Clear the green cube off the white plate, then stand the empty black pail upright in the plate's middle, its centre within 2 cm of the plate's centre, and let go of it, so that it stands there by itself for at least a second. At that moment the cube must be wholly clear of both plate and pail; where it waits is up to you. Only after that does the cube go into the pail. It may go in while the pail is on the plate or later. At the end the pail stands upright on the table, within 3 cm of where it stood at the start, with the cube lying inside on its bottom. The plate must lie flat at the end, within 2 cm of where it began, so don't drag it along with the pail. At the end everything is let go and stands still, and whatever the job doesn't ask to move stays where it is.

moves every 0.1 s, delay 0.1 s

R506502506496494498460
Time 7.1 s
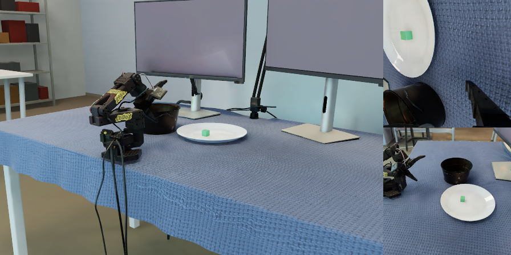C514 R476564537542582539448557436115

R512502512493488494460
R514503513491486494460
R514504513491486495460
R514504512491486495464
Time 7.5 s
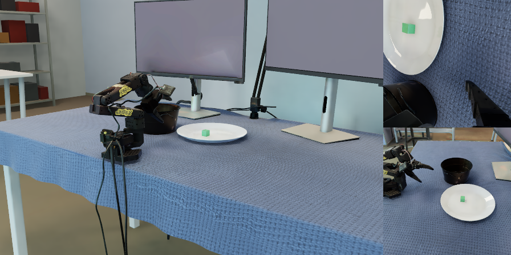C514 R481565542540584538464552423066

R514503512492486494478
R514502513492486495492
R515502513492486495500
R516502513492486495500
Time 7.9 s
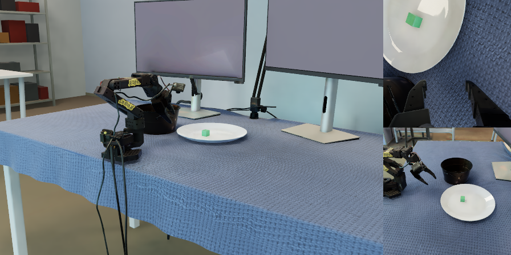C514 R486567547538586535486542410038

R515502512492486495500
R515502513493486495500
R515503513493486495500
R515502513493485495500
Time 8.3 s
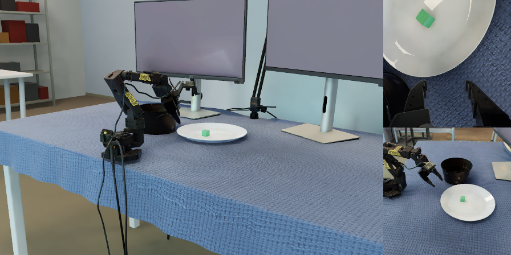C514 R492569553536588532509531405038

R515502513493485495500
R516502513493485495500
R516502513493485496500
R515503513493485496500
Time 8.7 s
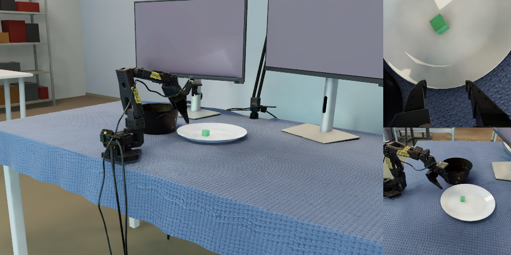C514 R498570558534589530534518408038

R515504512493485496500
R515504512493485496500
R514504512493485496500
R513505511494486497500
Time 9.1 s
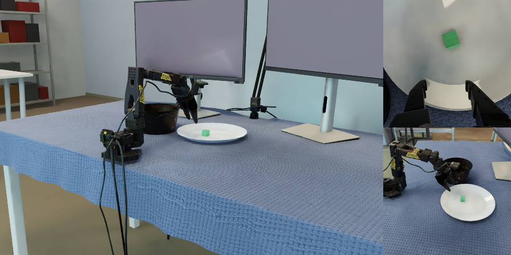C514 R503572564532591528556506417038

R512505510495489497500
R510504508497491497500
R506501504499495498500
R504500503499496499500
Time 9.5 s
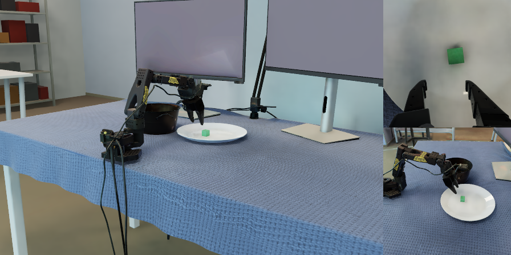C514 R507575568530592526568499427038

R505500504498495498500
R506502505498495498500
R506502505498494498500
R505501504498494498500
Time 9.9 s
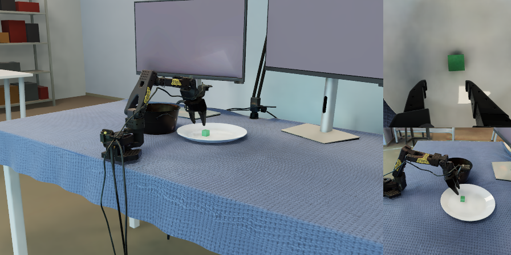C514 R509576569530592526573495432038

R505500504499495498500
R503499502
R502498501
R502498501
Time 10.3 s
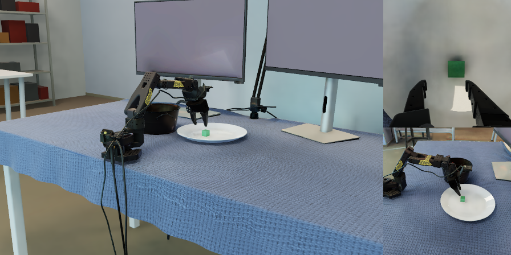C514 R510577570529592525577493436038

R501498500
R501498500
R501497501
R501498500
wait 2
R504506500500502501500
R507511501501503501500
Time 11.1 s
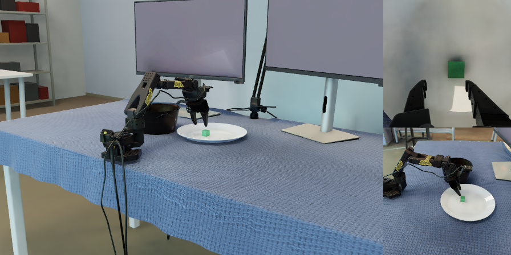C514 R511577571530592526577493436038

R506513501501503500500
R504507501
R503505501
R502506502
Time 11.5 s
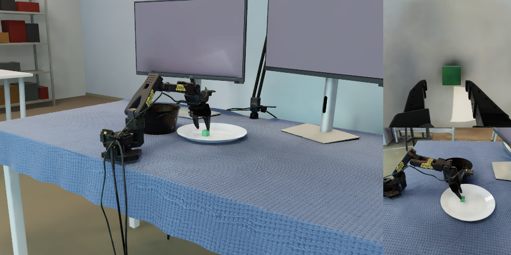C514 R512581571530592525576493435038

R503506502
R504506502
R504507502
R503506502
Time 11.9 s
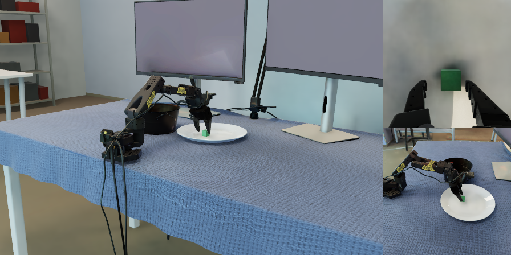C514 R513584571530592525576493435038

R502503502
hold
hold
hold
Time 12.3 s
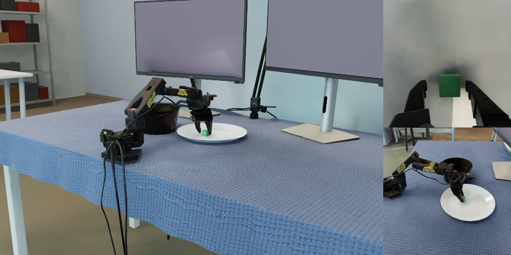C514 R514585572530592525576493435038

hold
R500501500500501501470
R500501500500501501470
R500500499500501500481
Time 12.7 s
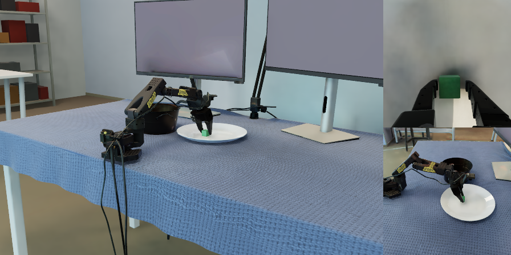C514 R514585572530592526575493434023

R500500500500500500490
R499500500500500500490
R500500500500500500490
R500482500501500499490
R499465500502500498490
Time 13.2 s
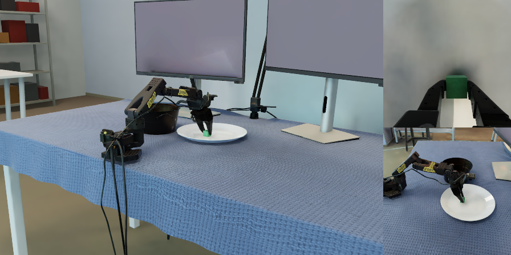C514 R514585572530592525575493434019

R501473502503500497490
R502490502502500498490
hold
hold
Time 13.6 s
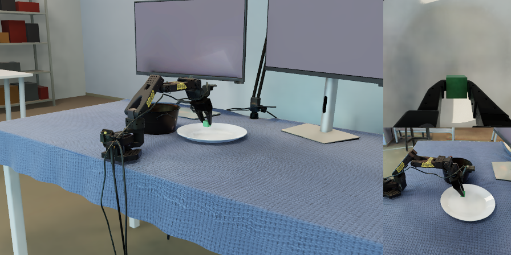C514 R514576572532591527575493434019

hold
hold
R486498496
R471496492501498501490
R465493491501497501490
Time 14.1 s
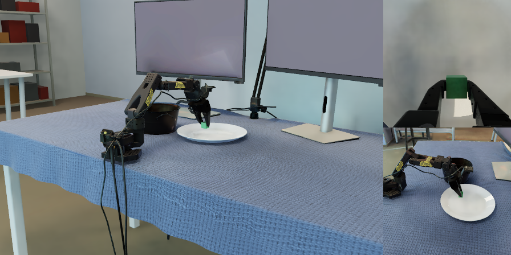C514 R511577570531592526574494433019

R477495497
R477498496501498501490
R468499493502498502490
R464499493502496501490
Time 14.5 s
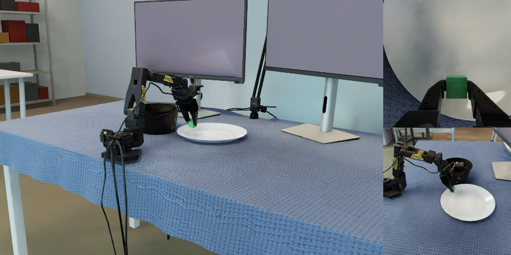C514 R499575566528592527576497435019

R478498496502497500490
R478499496502498501490
R469501493502498503490
R465501492502496503490
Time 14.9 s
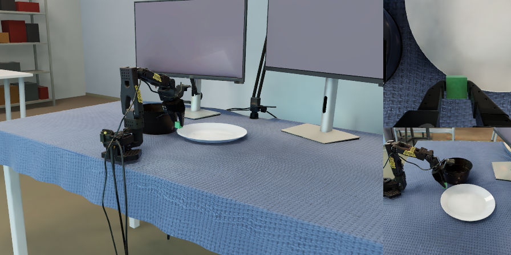C514 R488575563524592529577500436019

R478500496502497501490
R483505497502497501490
R481510496501498502490
R485508497
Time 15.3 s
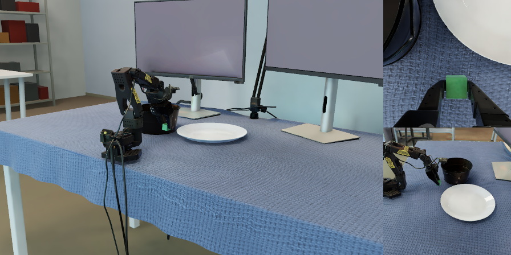C514 R479577560520593531579503438019

R493509500501498500490
R496512500
R496512499
R496511499
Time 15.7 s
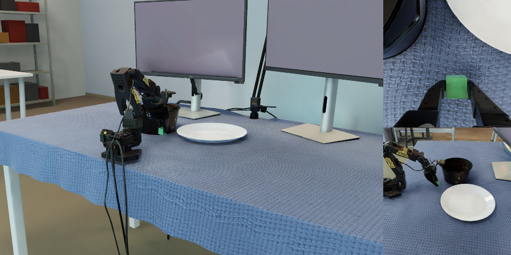C514 R476580560520592534580505440019

R496509499
R497508499
R497508500
R496508499
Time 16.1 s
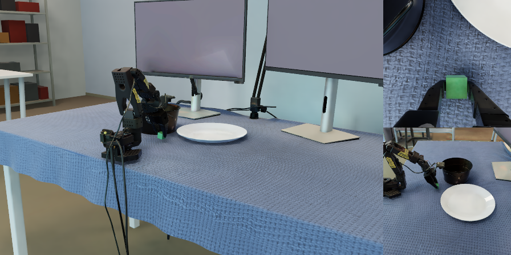C514 R476584560520592534580505440019

R497506499
R498503500
R498502500
R498501500
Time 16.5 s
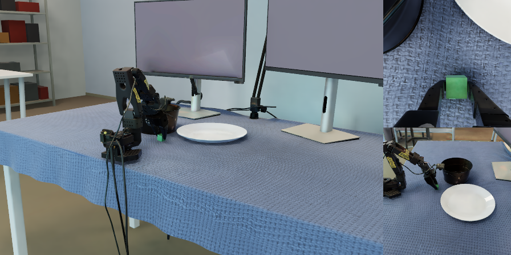C514 R475585560520592534580506440019

R498502499
R498502500
R497502500
R498502499
R498501499
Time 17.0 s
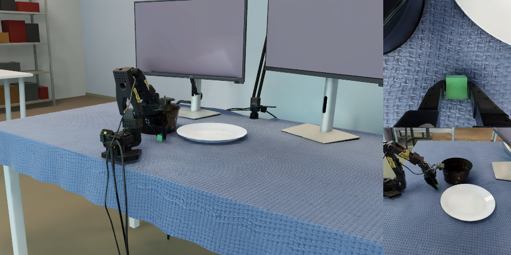C514 R475585560520592535580506440019

R498501499
hold
R500501499499500500519
R501501498499501500519
R502499499500501500514
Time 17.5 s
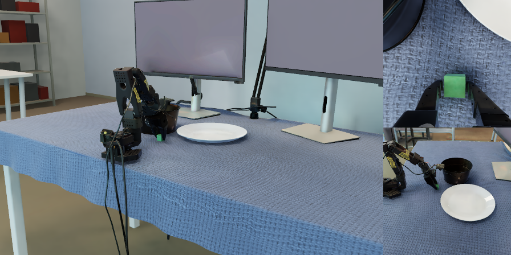C514 R475586560519592534580505441028

R503497501
R503498501
R502498501
R502497502
R503497502
R502498501
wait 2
R500482501501508503500
R499465502501515507500
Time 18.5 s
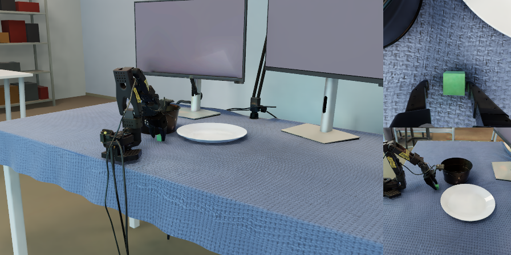C514 R474586559517594531578506438036

R500457508504517506500
R498458507503517506500
R497467508502517507500
R495476510502516507500
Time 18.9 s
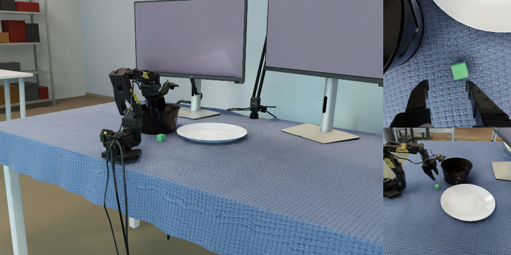C514 R474570560515595527557514419036

R494485510501516507500
R494490510500516507500
R493494510500516507500
R493495512500517507500
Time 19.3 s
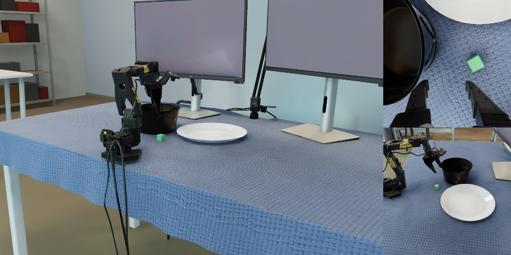C514 R472563564512596525533520408036

R492497511499517507500
R492498511499516506500
R493499511499515505500
R493500509499512504500
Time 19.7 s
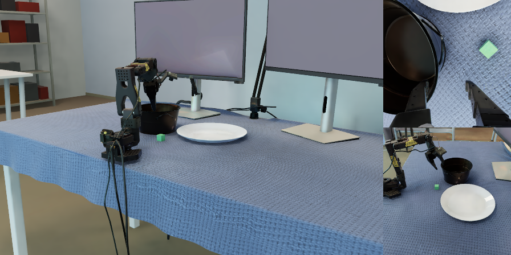C514 R469562568509597521505521402036

R494500508499510503500
R497500505499505502500
R497501504499505502500
R496500506499508502500
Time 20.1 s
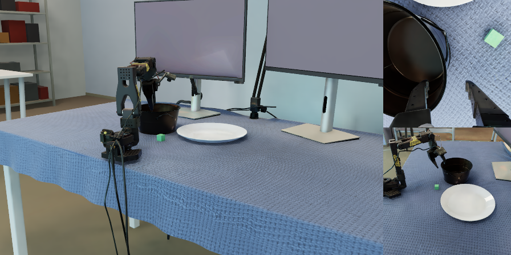C514 R468562571507598518491519402036

R495500507499509503500
R495501506499508502500
R497501503500503501500
hold
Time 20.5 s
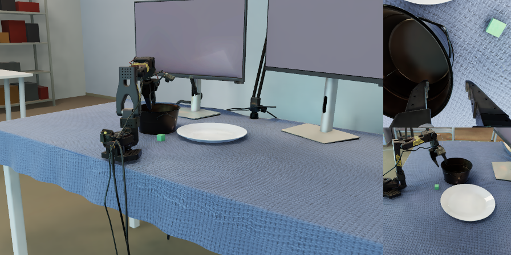C514 R466562573506598516478517404036

hold
hold
R498508505
R497515507500498500500
R497517505
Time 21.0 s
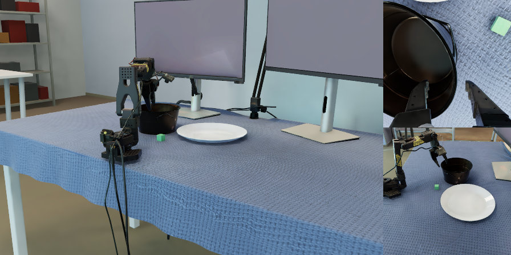C514 R466564575506598518479519404036

R498512504
R499510504
R501509504
R500509503
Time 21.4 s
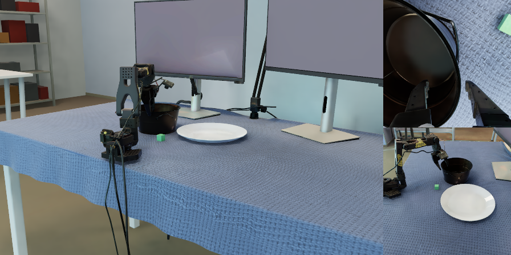C514 R465569576506598517480518404036

R501507504
R501507503
R501507503
R501506503
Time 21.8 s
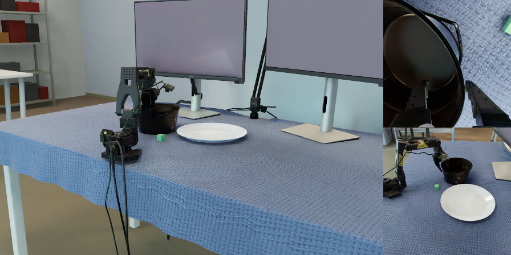C514 R466571578506598516480517404036

R500504502
hold
hold
hold
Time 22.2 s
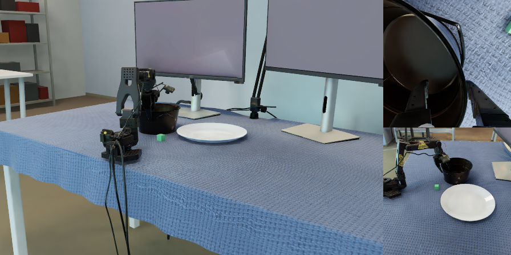C514 R466573578506599516480517403036

R500500501500499500464
R500500500500499500464
R500500499500500500477
hold
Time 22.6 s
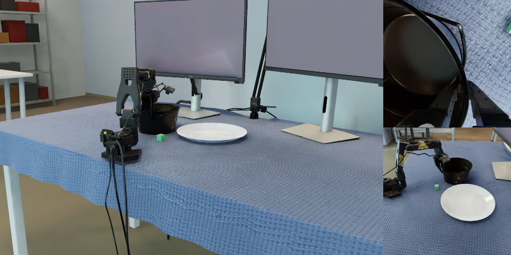C514 R466573578506599516480517403003

hold
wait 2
R499488500
R499477500
R499471502
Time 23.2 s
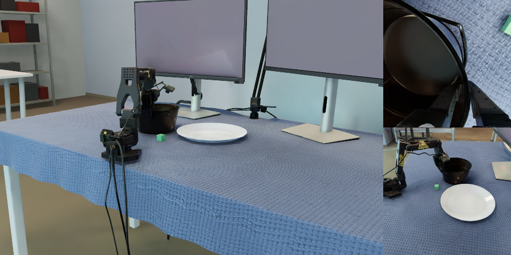C514 R466571577505599512480513403003

R500467505507500499498
R501477506509500498498
R500489504506499499498
R500493503504499499498
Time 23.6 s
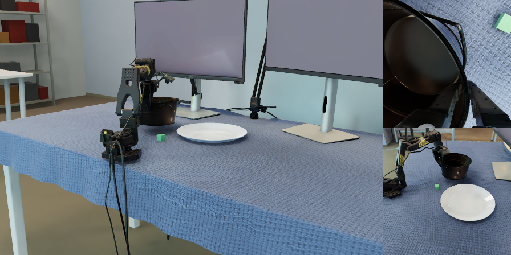C514 R465564577505599512480513403003

R500493503504500499498
R501492504505500499498
R500493503504500499498
R500494502504500499498
R500496502
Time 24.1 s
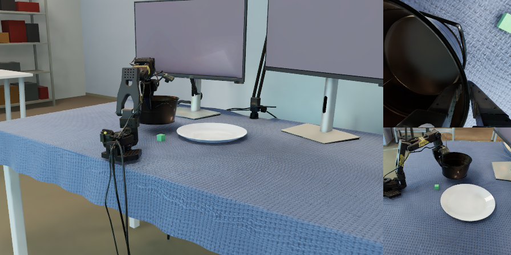C514 R465563577505599514480515403003

R500498502
hold
hold
hold
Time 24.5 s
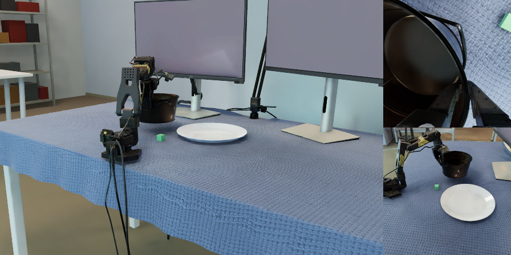C514 R465562578506599516480517403003

hold
R514498494500506500498
R528495489501512500498
R530494488502513499498
R529496488501513499498
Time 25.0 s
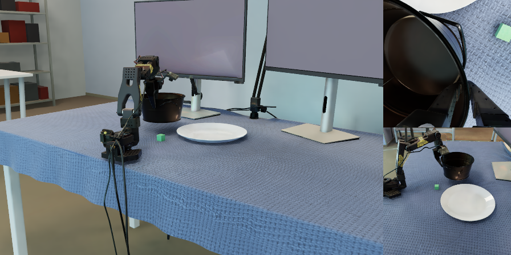C514 R472561576508598517471518406003

R531498487501514499498
R529498488501513499498
R529499487501512499498
R532499487502513499498
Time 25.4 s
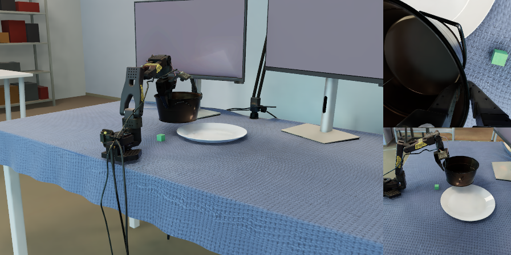C514 R483560571511598516455520413003

R530499489502513499498
R529501489502512499498
R532502487502513498498
R529502488502512498498
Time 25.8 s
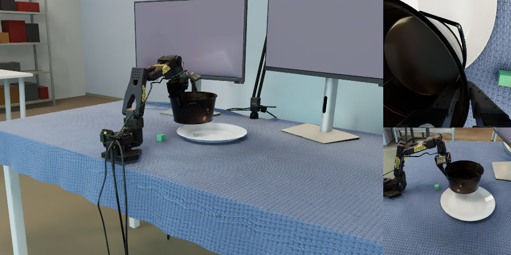C514 R495561567516597516441523423003

R523506491501510499498
R519511493500509501498
R513509494500507501498
R507509497499504501498
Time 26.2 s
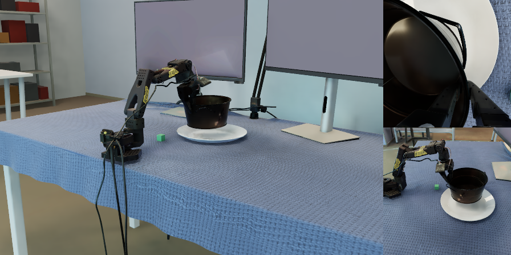C514 R503563563518597515431524431003

R504512498498503502498
R503514497497504504498
R503512497498503503498
R503509498499503502498
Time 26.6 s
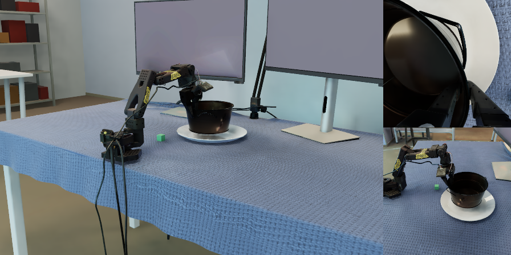C514 R504568563516598513429521433003

R503508498499503501498
R503509497498503502498
R503508497498503502498
R502507497499503502498
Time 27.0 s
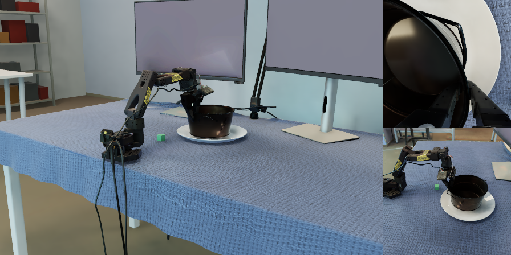C514 R505571563515598511427518434003

R502502498
R502502497
R501502497
R501502497
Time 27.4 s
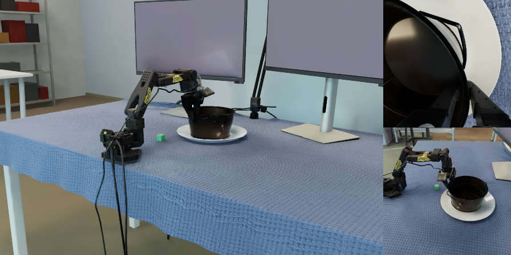C514 R505572563515598511426518435003

R501501498
R501501498
R501501497
hold
hold
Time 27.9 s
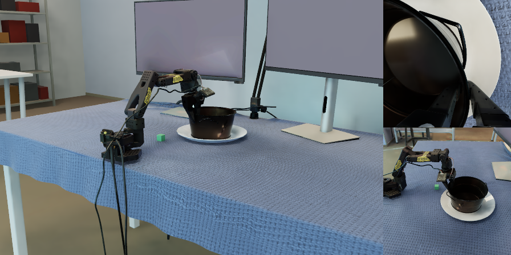C514 R506572562515598511426518436003

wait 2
R499500500500500500535
R500501500500499500535
R500501500499500501526
R499502500499500501508
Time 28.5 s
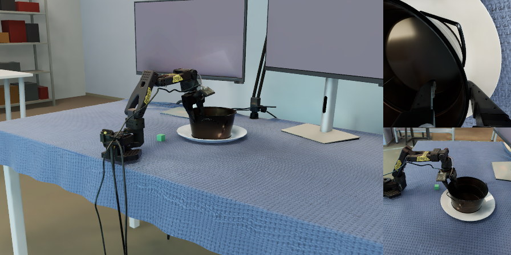C514 R506571563515598511426519436032

hold
R499502500
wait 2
R497498497
R494495495
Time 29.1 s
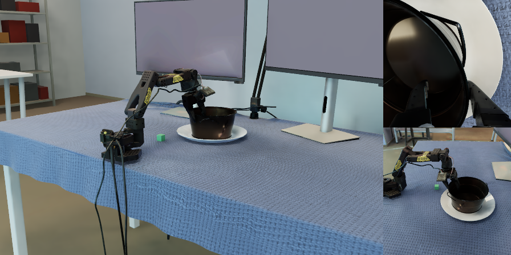C514 R506571563515598511426519436036

R492478494502499498500
R491463493503499496500
R494475496502500498500
R499493500
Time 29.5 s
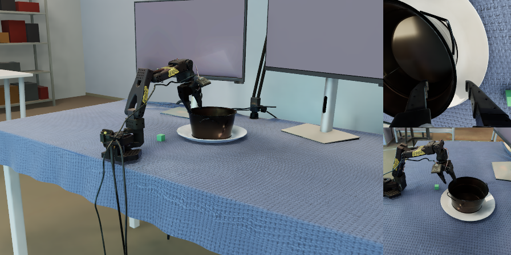C514 R503562560518597514426522436036

hold
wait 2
R500510501499499501500
R501517503498499502500
R501517503498499502500
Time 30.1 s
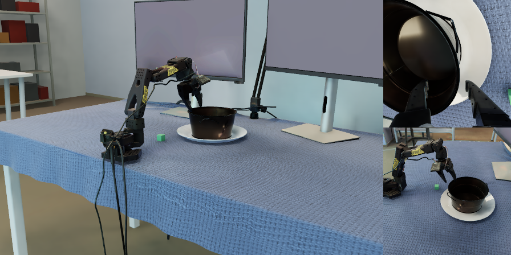C514 R503562560519597514426523437036

R501513502498499502500
R502510502
R503509503
R503508503
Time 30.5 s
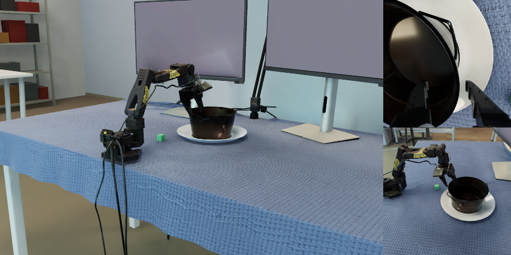C514 R504567561517598512426521436036

R503508502
R503507503
R503507503
R503505502
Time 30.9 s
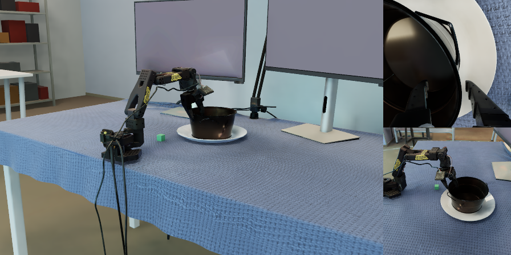C514 R505570562515598511426519436036

R502502502
hold
hold
hold
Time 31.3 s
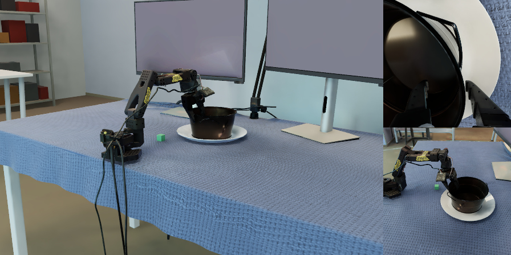C514 R506571562516598511426519436036

hold
R500500500500500500464
R500499500500500500464
R500500500500500500476
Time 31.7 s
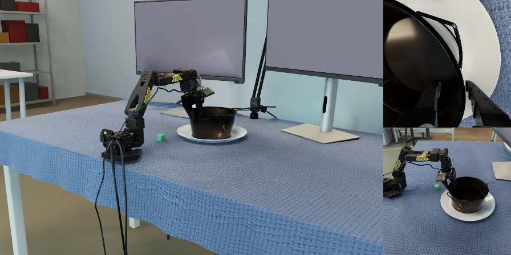C514 R506571562516598512426520436014

hold
hold
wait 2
R500488500502500498498
R499476500503500497498
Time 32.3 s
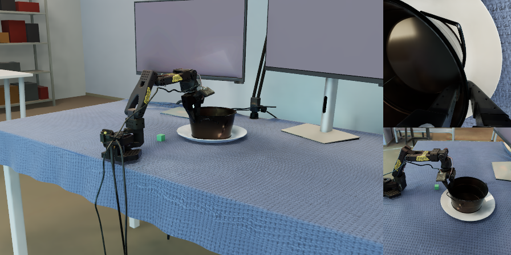C514 R506571562516598512426520436003

R499470501506500494498
R504464504511500488498
R503472504509499490498
R502486503505499495498
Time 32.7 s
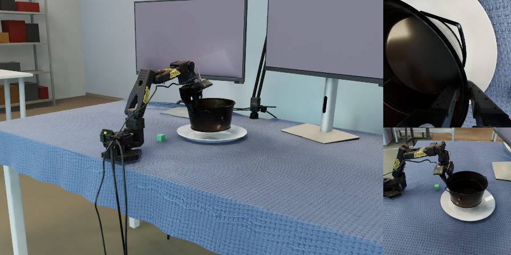C514 R505563562519597515427524437003

R502493502503500497498
R502492502503500497498
R502492502503500497498
R502492502503500497498
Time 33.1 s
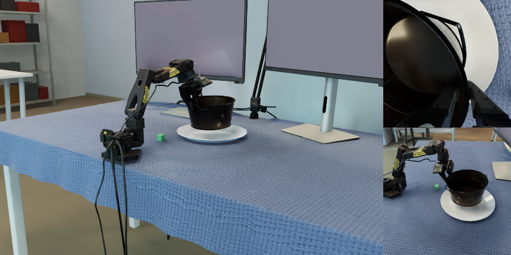C514 R505562562520597516427526437003

R502494502503500497498
R501496501
R501496501
hold
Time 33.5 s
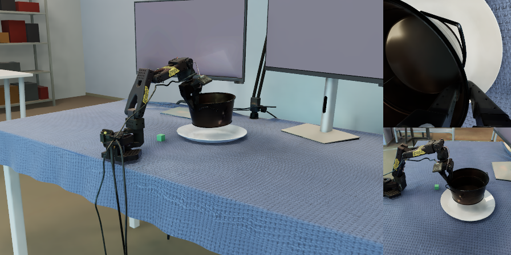C514 R505561562522596518427529437003

hold
hold
R486500506499494501498
R472499511498488502498
R469498513498487502498
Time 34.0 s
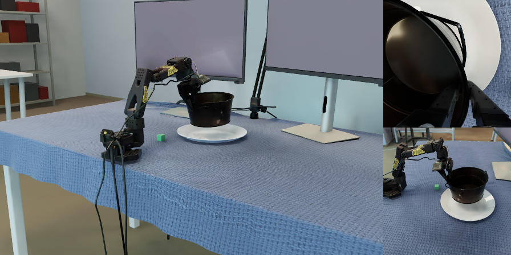C514 R502561563521596518430528434003

R471499512498487501498
R468501512497486502498
R470502511497488502498
R470502511497488502498
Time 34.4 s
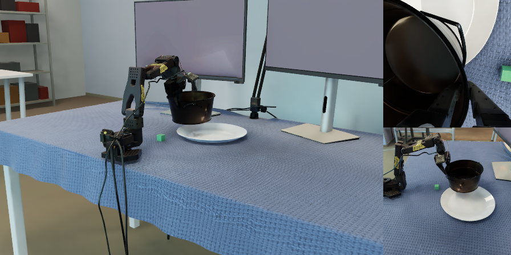C514 R489560569516597520445525421003

R468502511497487502498
R470502510497487502498
R471503510497488502498
R469504511496487502498
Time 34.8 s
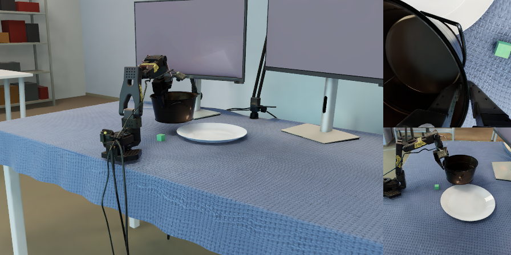C514 R477560574511598519460522411003

R471505510496488501498
R478511508496490501498
R483515507497492501498
R489512504498494500498
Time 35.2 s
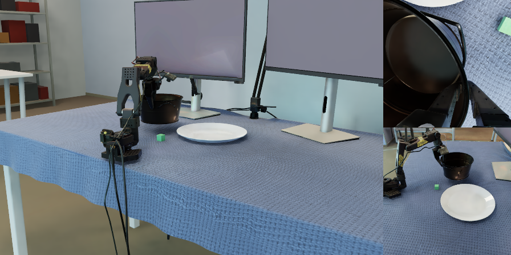C514 R467563578506598518475519405003

R495514500497496500498
R498516500497498500498
R498515499
R498513499498498500498
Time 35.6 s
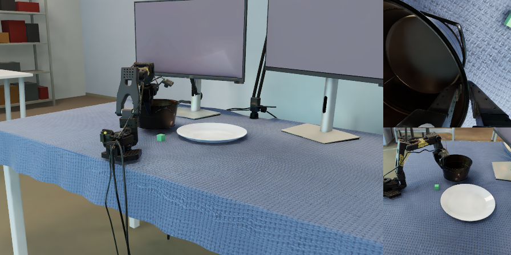C514 R465568579506598517478518404003

R498511499498497500498
R498509500
R498509499
R498508499498498500498
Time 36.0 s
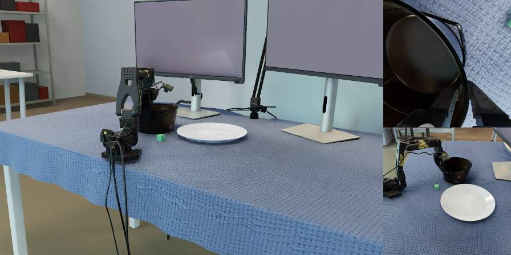C514 R465572579506598517480518404003

R498510498497498500498
R498508498497498500498
R498507497497499500498
R498507497496499500498
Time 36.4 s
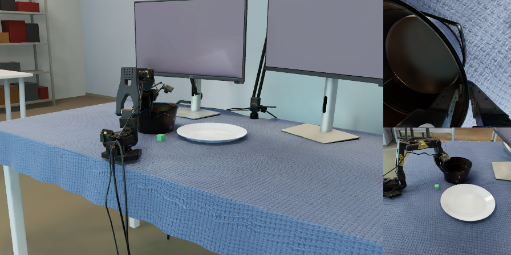C514 R465572580506598519481520404003

R498506497496499500498
R498507496496499501498
R498507497496499500498
R498505497497499500498
R499503498
R499502499
R499502499
R499502499
R499502499
R499502499
hold
R499501497499500500535
R499501495499500500535
R501499496500501500526
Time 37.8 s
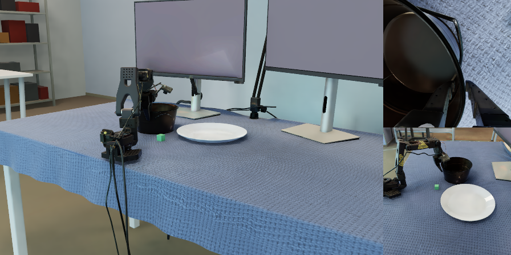C514 R464573579505598517483517403020

R503498499501501500508
R503497501
R503497500
R503497501
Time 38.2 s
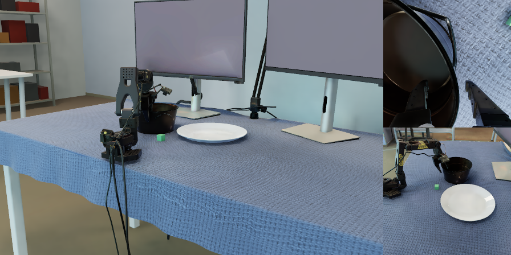C514 R463574578505599516483516403036

R503497501
R503497500
R502498500
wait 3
R499484495502493498500
R498468490503485496500
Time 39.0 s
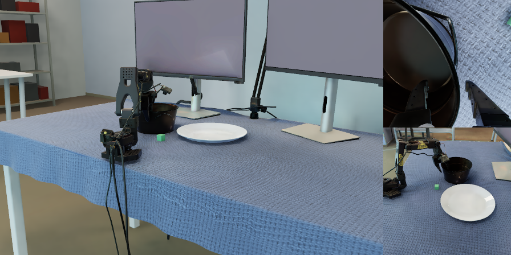C514 R463572578505598517486518403036

R501473489504484495500
R505484490504485495500
R506494487503485494500
R507498486503484494500
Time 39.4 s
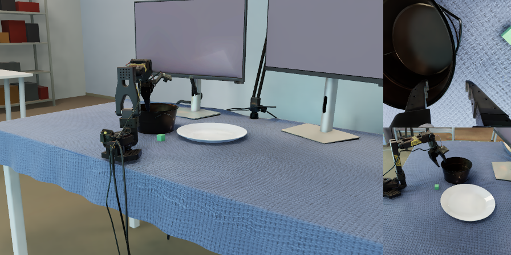C514 R464563574507597524512523403036

R508502486503484493500
R509505486502485493500
R509507485501485492500
R509508486502485492500
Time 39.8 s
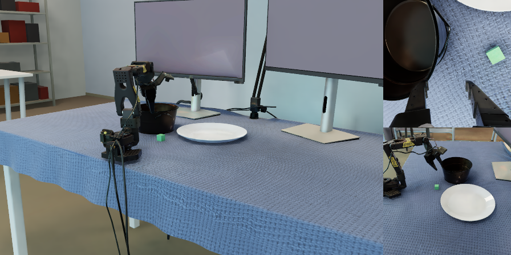C514 R467564567510595529539523411036

R509511487502486491500
R509513487501486491500
R507516487500487491500
R506515489500489492500
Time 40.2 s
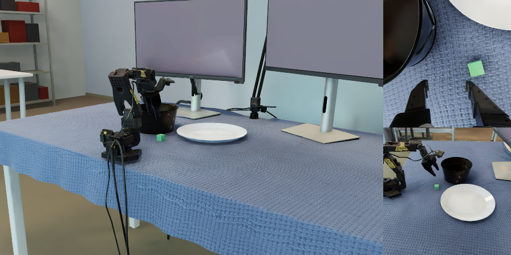C514 R471569562515593534561518423036

R505512492500492494500
R505511494500494495500
R504510495500495496500
R503508496500497497500
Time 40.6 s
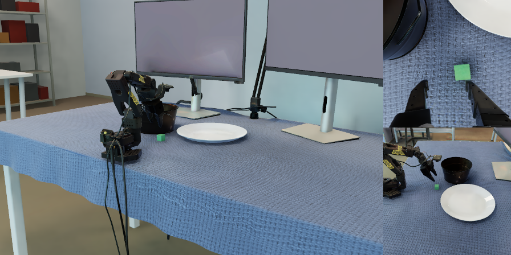C514 R473575559519591536572512432036

R502506497500497498500
R502506496499497498500
R502507497500497497500
R502507497500497497500
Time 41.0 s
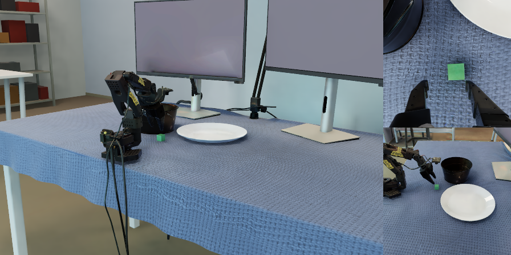C514 R473577558520591537576509436036

R502505497
R501501499
hold
hold
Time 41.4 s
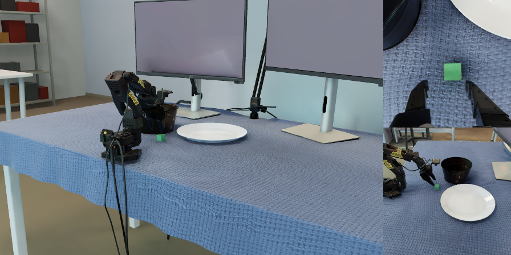C514 R474579557521590538578508438036

hold
R502506502500500500500
R504511504
R503513503498499500500
R501507501
R501506501
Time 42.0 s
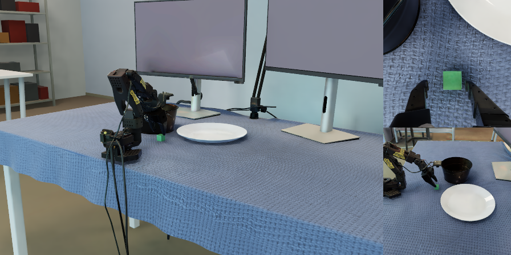C514 R475582559522589539579507439036

R502507502
R501507502
R502507502
R502507502
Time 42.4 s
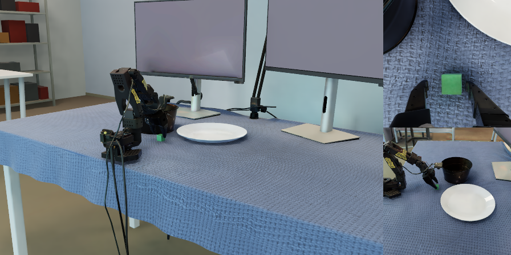C514 R476584560522590539579507439036

R501505502
R500503501
hold
hold
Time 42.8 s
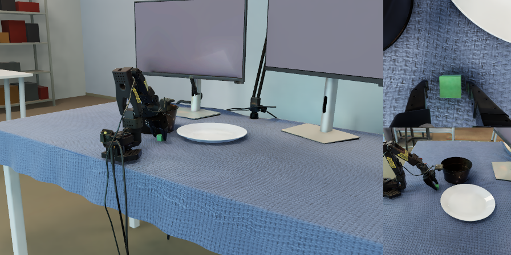C514 R476586560522590538579507439036

hold
R500500501500500500472
R501500501500500500472
R500500500500500500482
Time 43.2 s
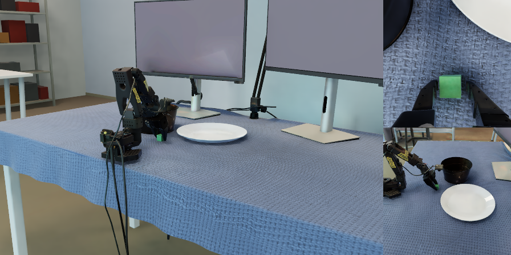C514 R476586560521590537579507439023

R500500500500500500490
R500500500500500500490
R501500500500500500490
R500482500
R500465500
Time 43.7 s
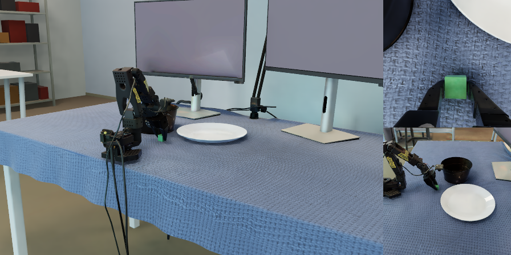C514 R476586559521591536579506438019

R501473503503500498490
R501492501
hold
hold
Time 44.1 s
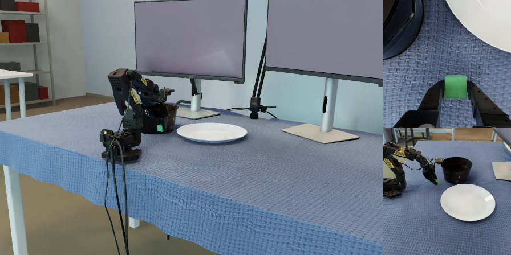C514 R476578560522590538579507439019

hold
R497478507499495499490
R494456513498491499490
R490456526500487498490
R485469534499483498490
R484487534497483499490
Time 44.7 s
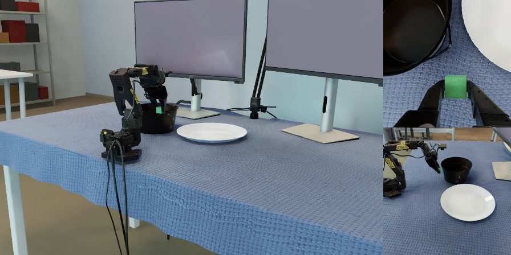C514 R473562567518590540586505450019

R486496533497484499490
R488500524496488499490
R490507525498489499490
R490514529498488498490
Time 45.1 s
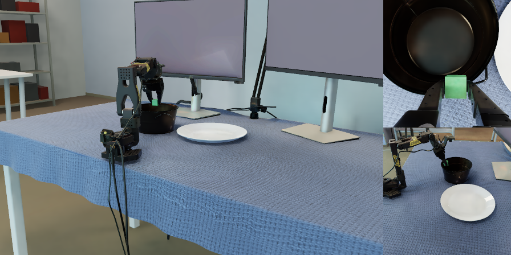C514 R469560580513591540595501468019

R489516529497489499490
R493522523498493499490
R497530519499496499490
R499530516499497500490
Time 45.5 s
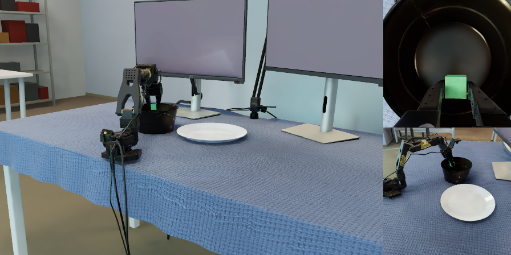C514 R467568591510592539598499479019

R498519511
R498515508
R498516509
R499517507
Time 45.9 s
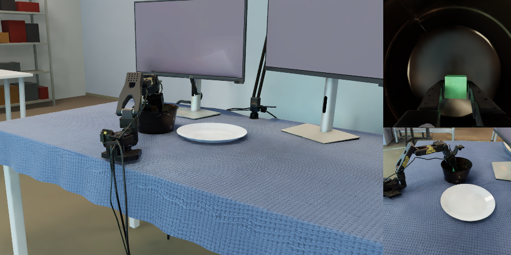C514 R467576595509592538598498480019

R499513506
R499510505
R498508505
R498508504501499500490
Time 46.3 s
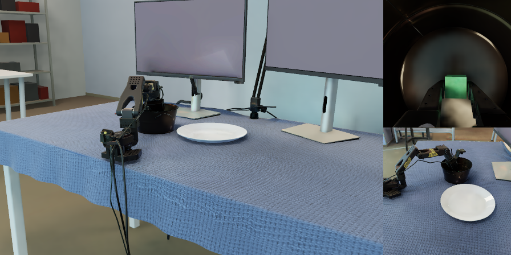C514 R468581597509592538598498480019

R498508503
R497507503
R497509502
R498504503
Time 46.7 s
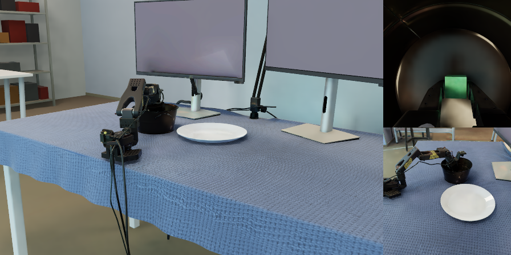C514 R468584598509592539598498480019

R498501502
R497500501
R497501500
R497501500
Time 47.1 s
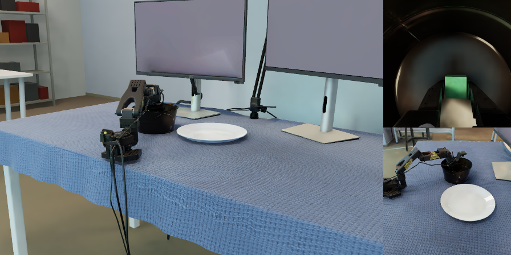C514 R468585599509591540598498480019

R497501500
hold
hold
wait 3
R500501500500500500515
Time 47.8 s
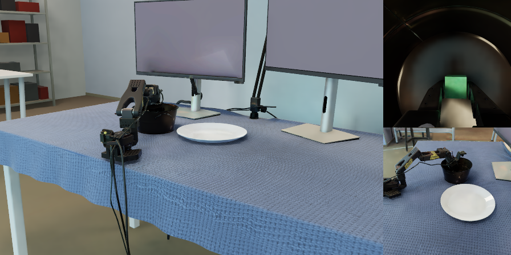C514 R467585599509591540598498481019

R500500500500500500515
R500500500500500500512
hold
hold
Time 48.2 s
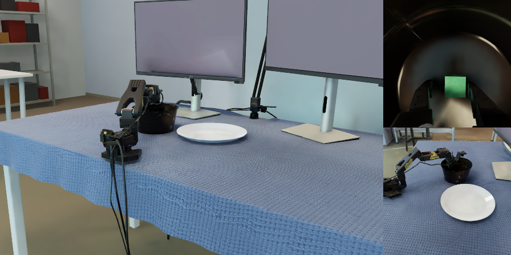C514 R467585599509591540598498481032

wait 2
R500490496
R501480491
R500463485
R497455480
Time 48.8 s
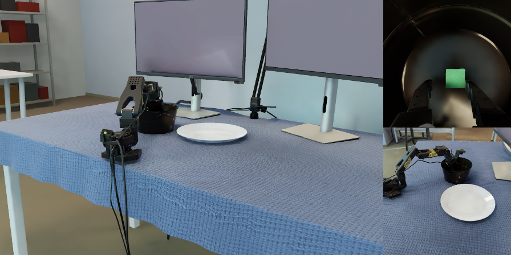C514 R467580596509592539598498481033

R497450479
R497451479
R499472488
R501490499
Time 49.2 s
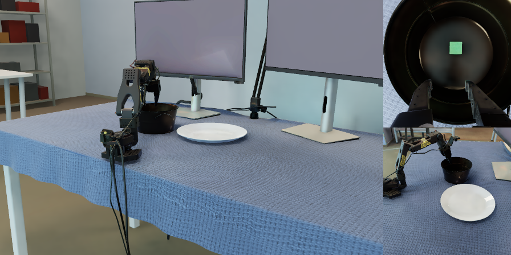C514 R465561588509592538598498482033

hold
hold
hold
hold
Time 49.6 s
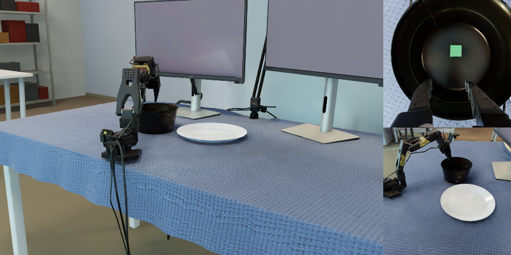C514 R465560588509591540598498482033

hold
hold
hold
hold
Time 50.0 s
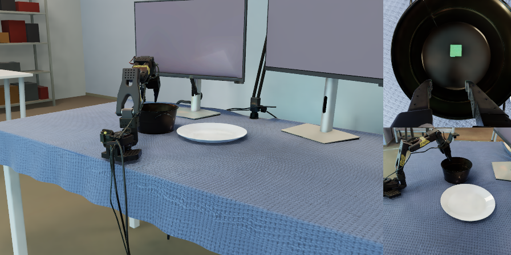C514 R465560588509591540598498482033

hold
hold
hold
hold
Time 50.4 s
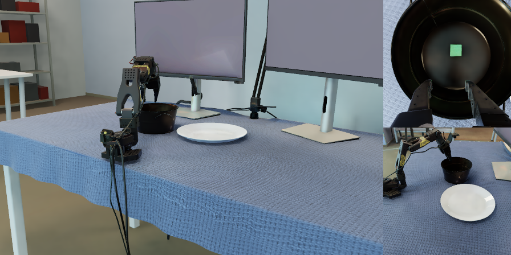C514 R465560588509591540598498482033

hold
hold
hold
hold
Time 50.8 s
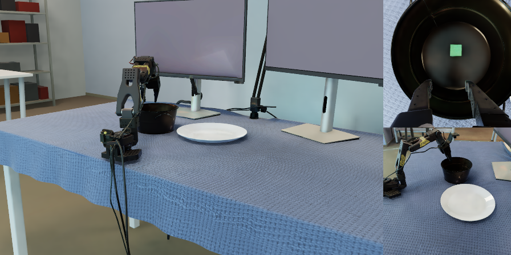C514 R465560588509591540598498482033

done
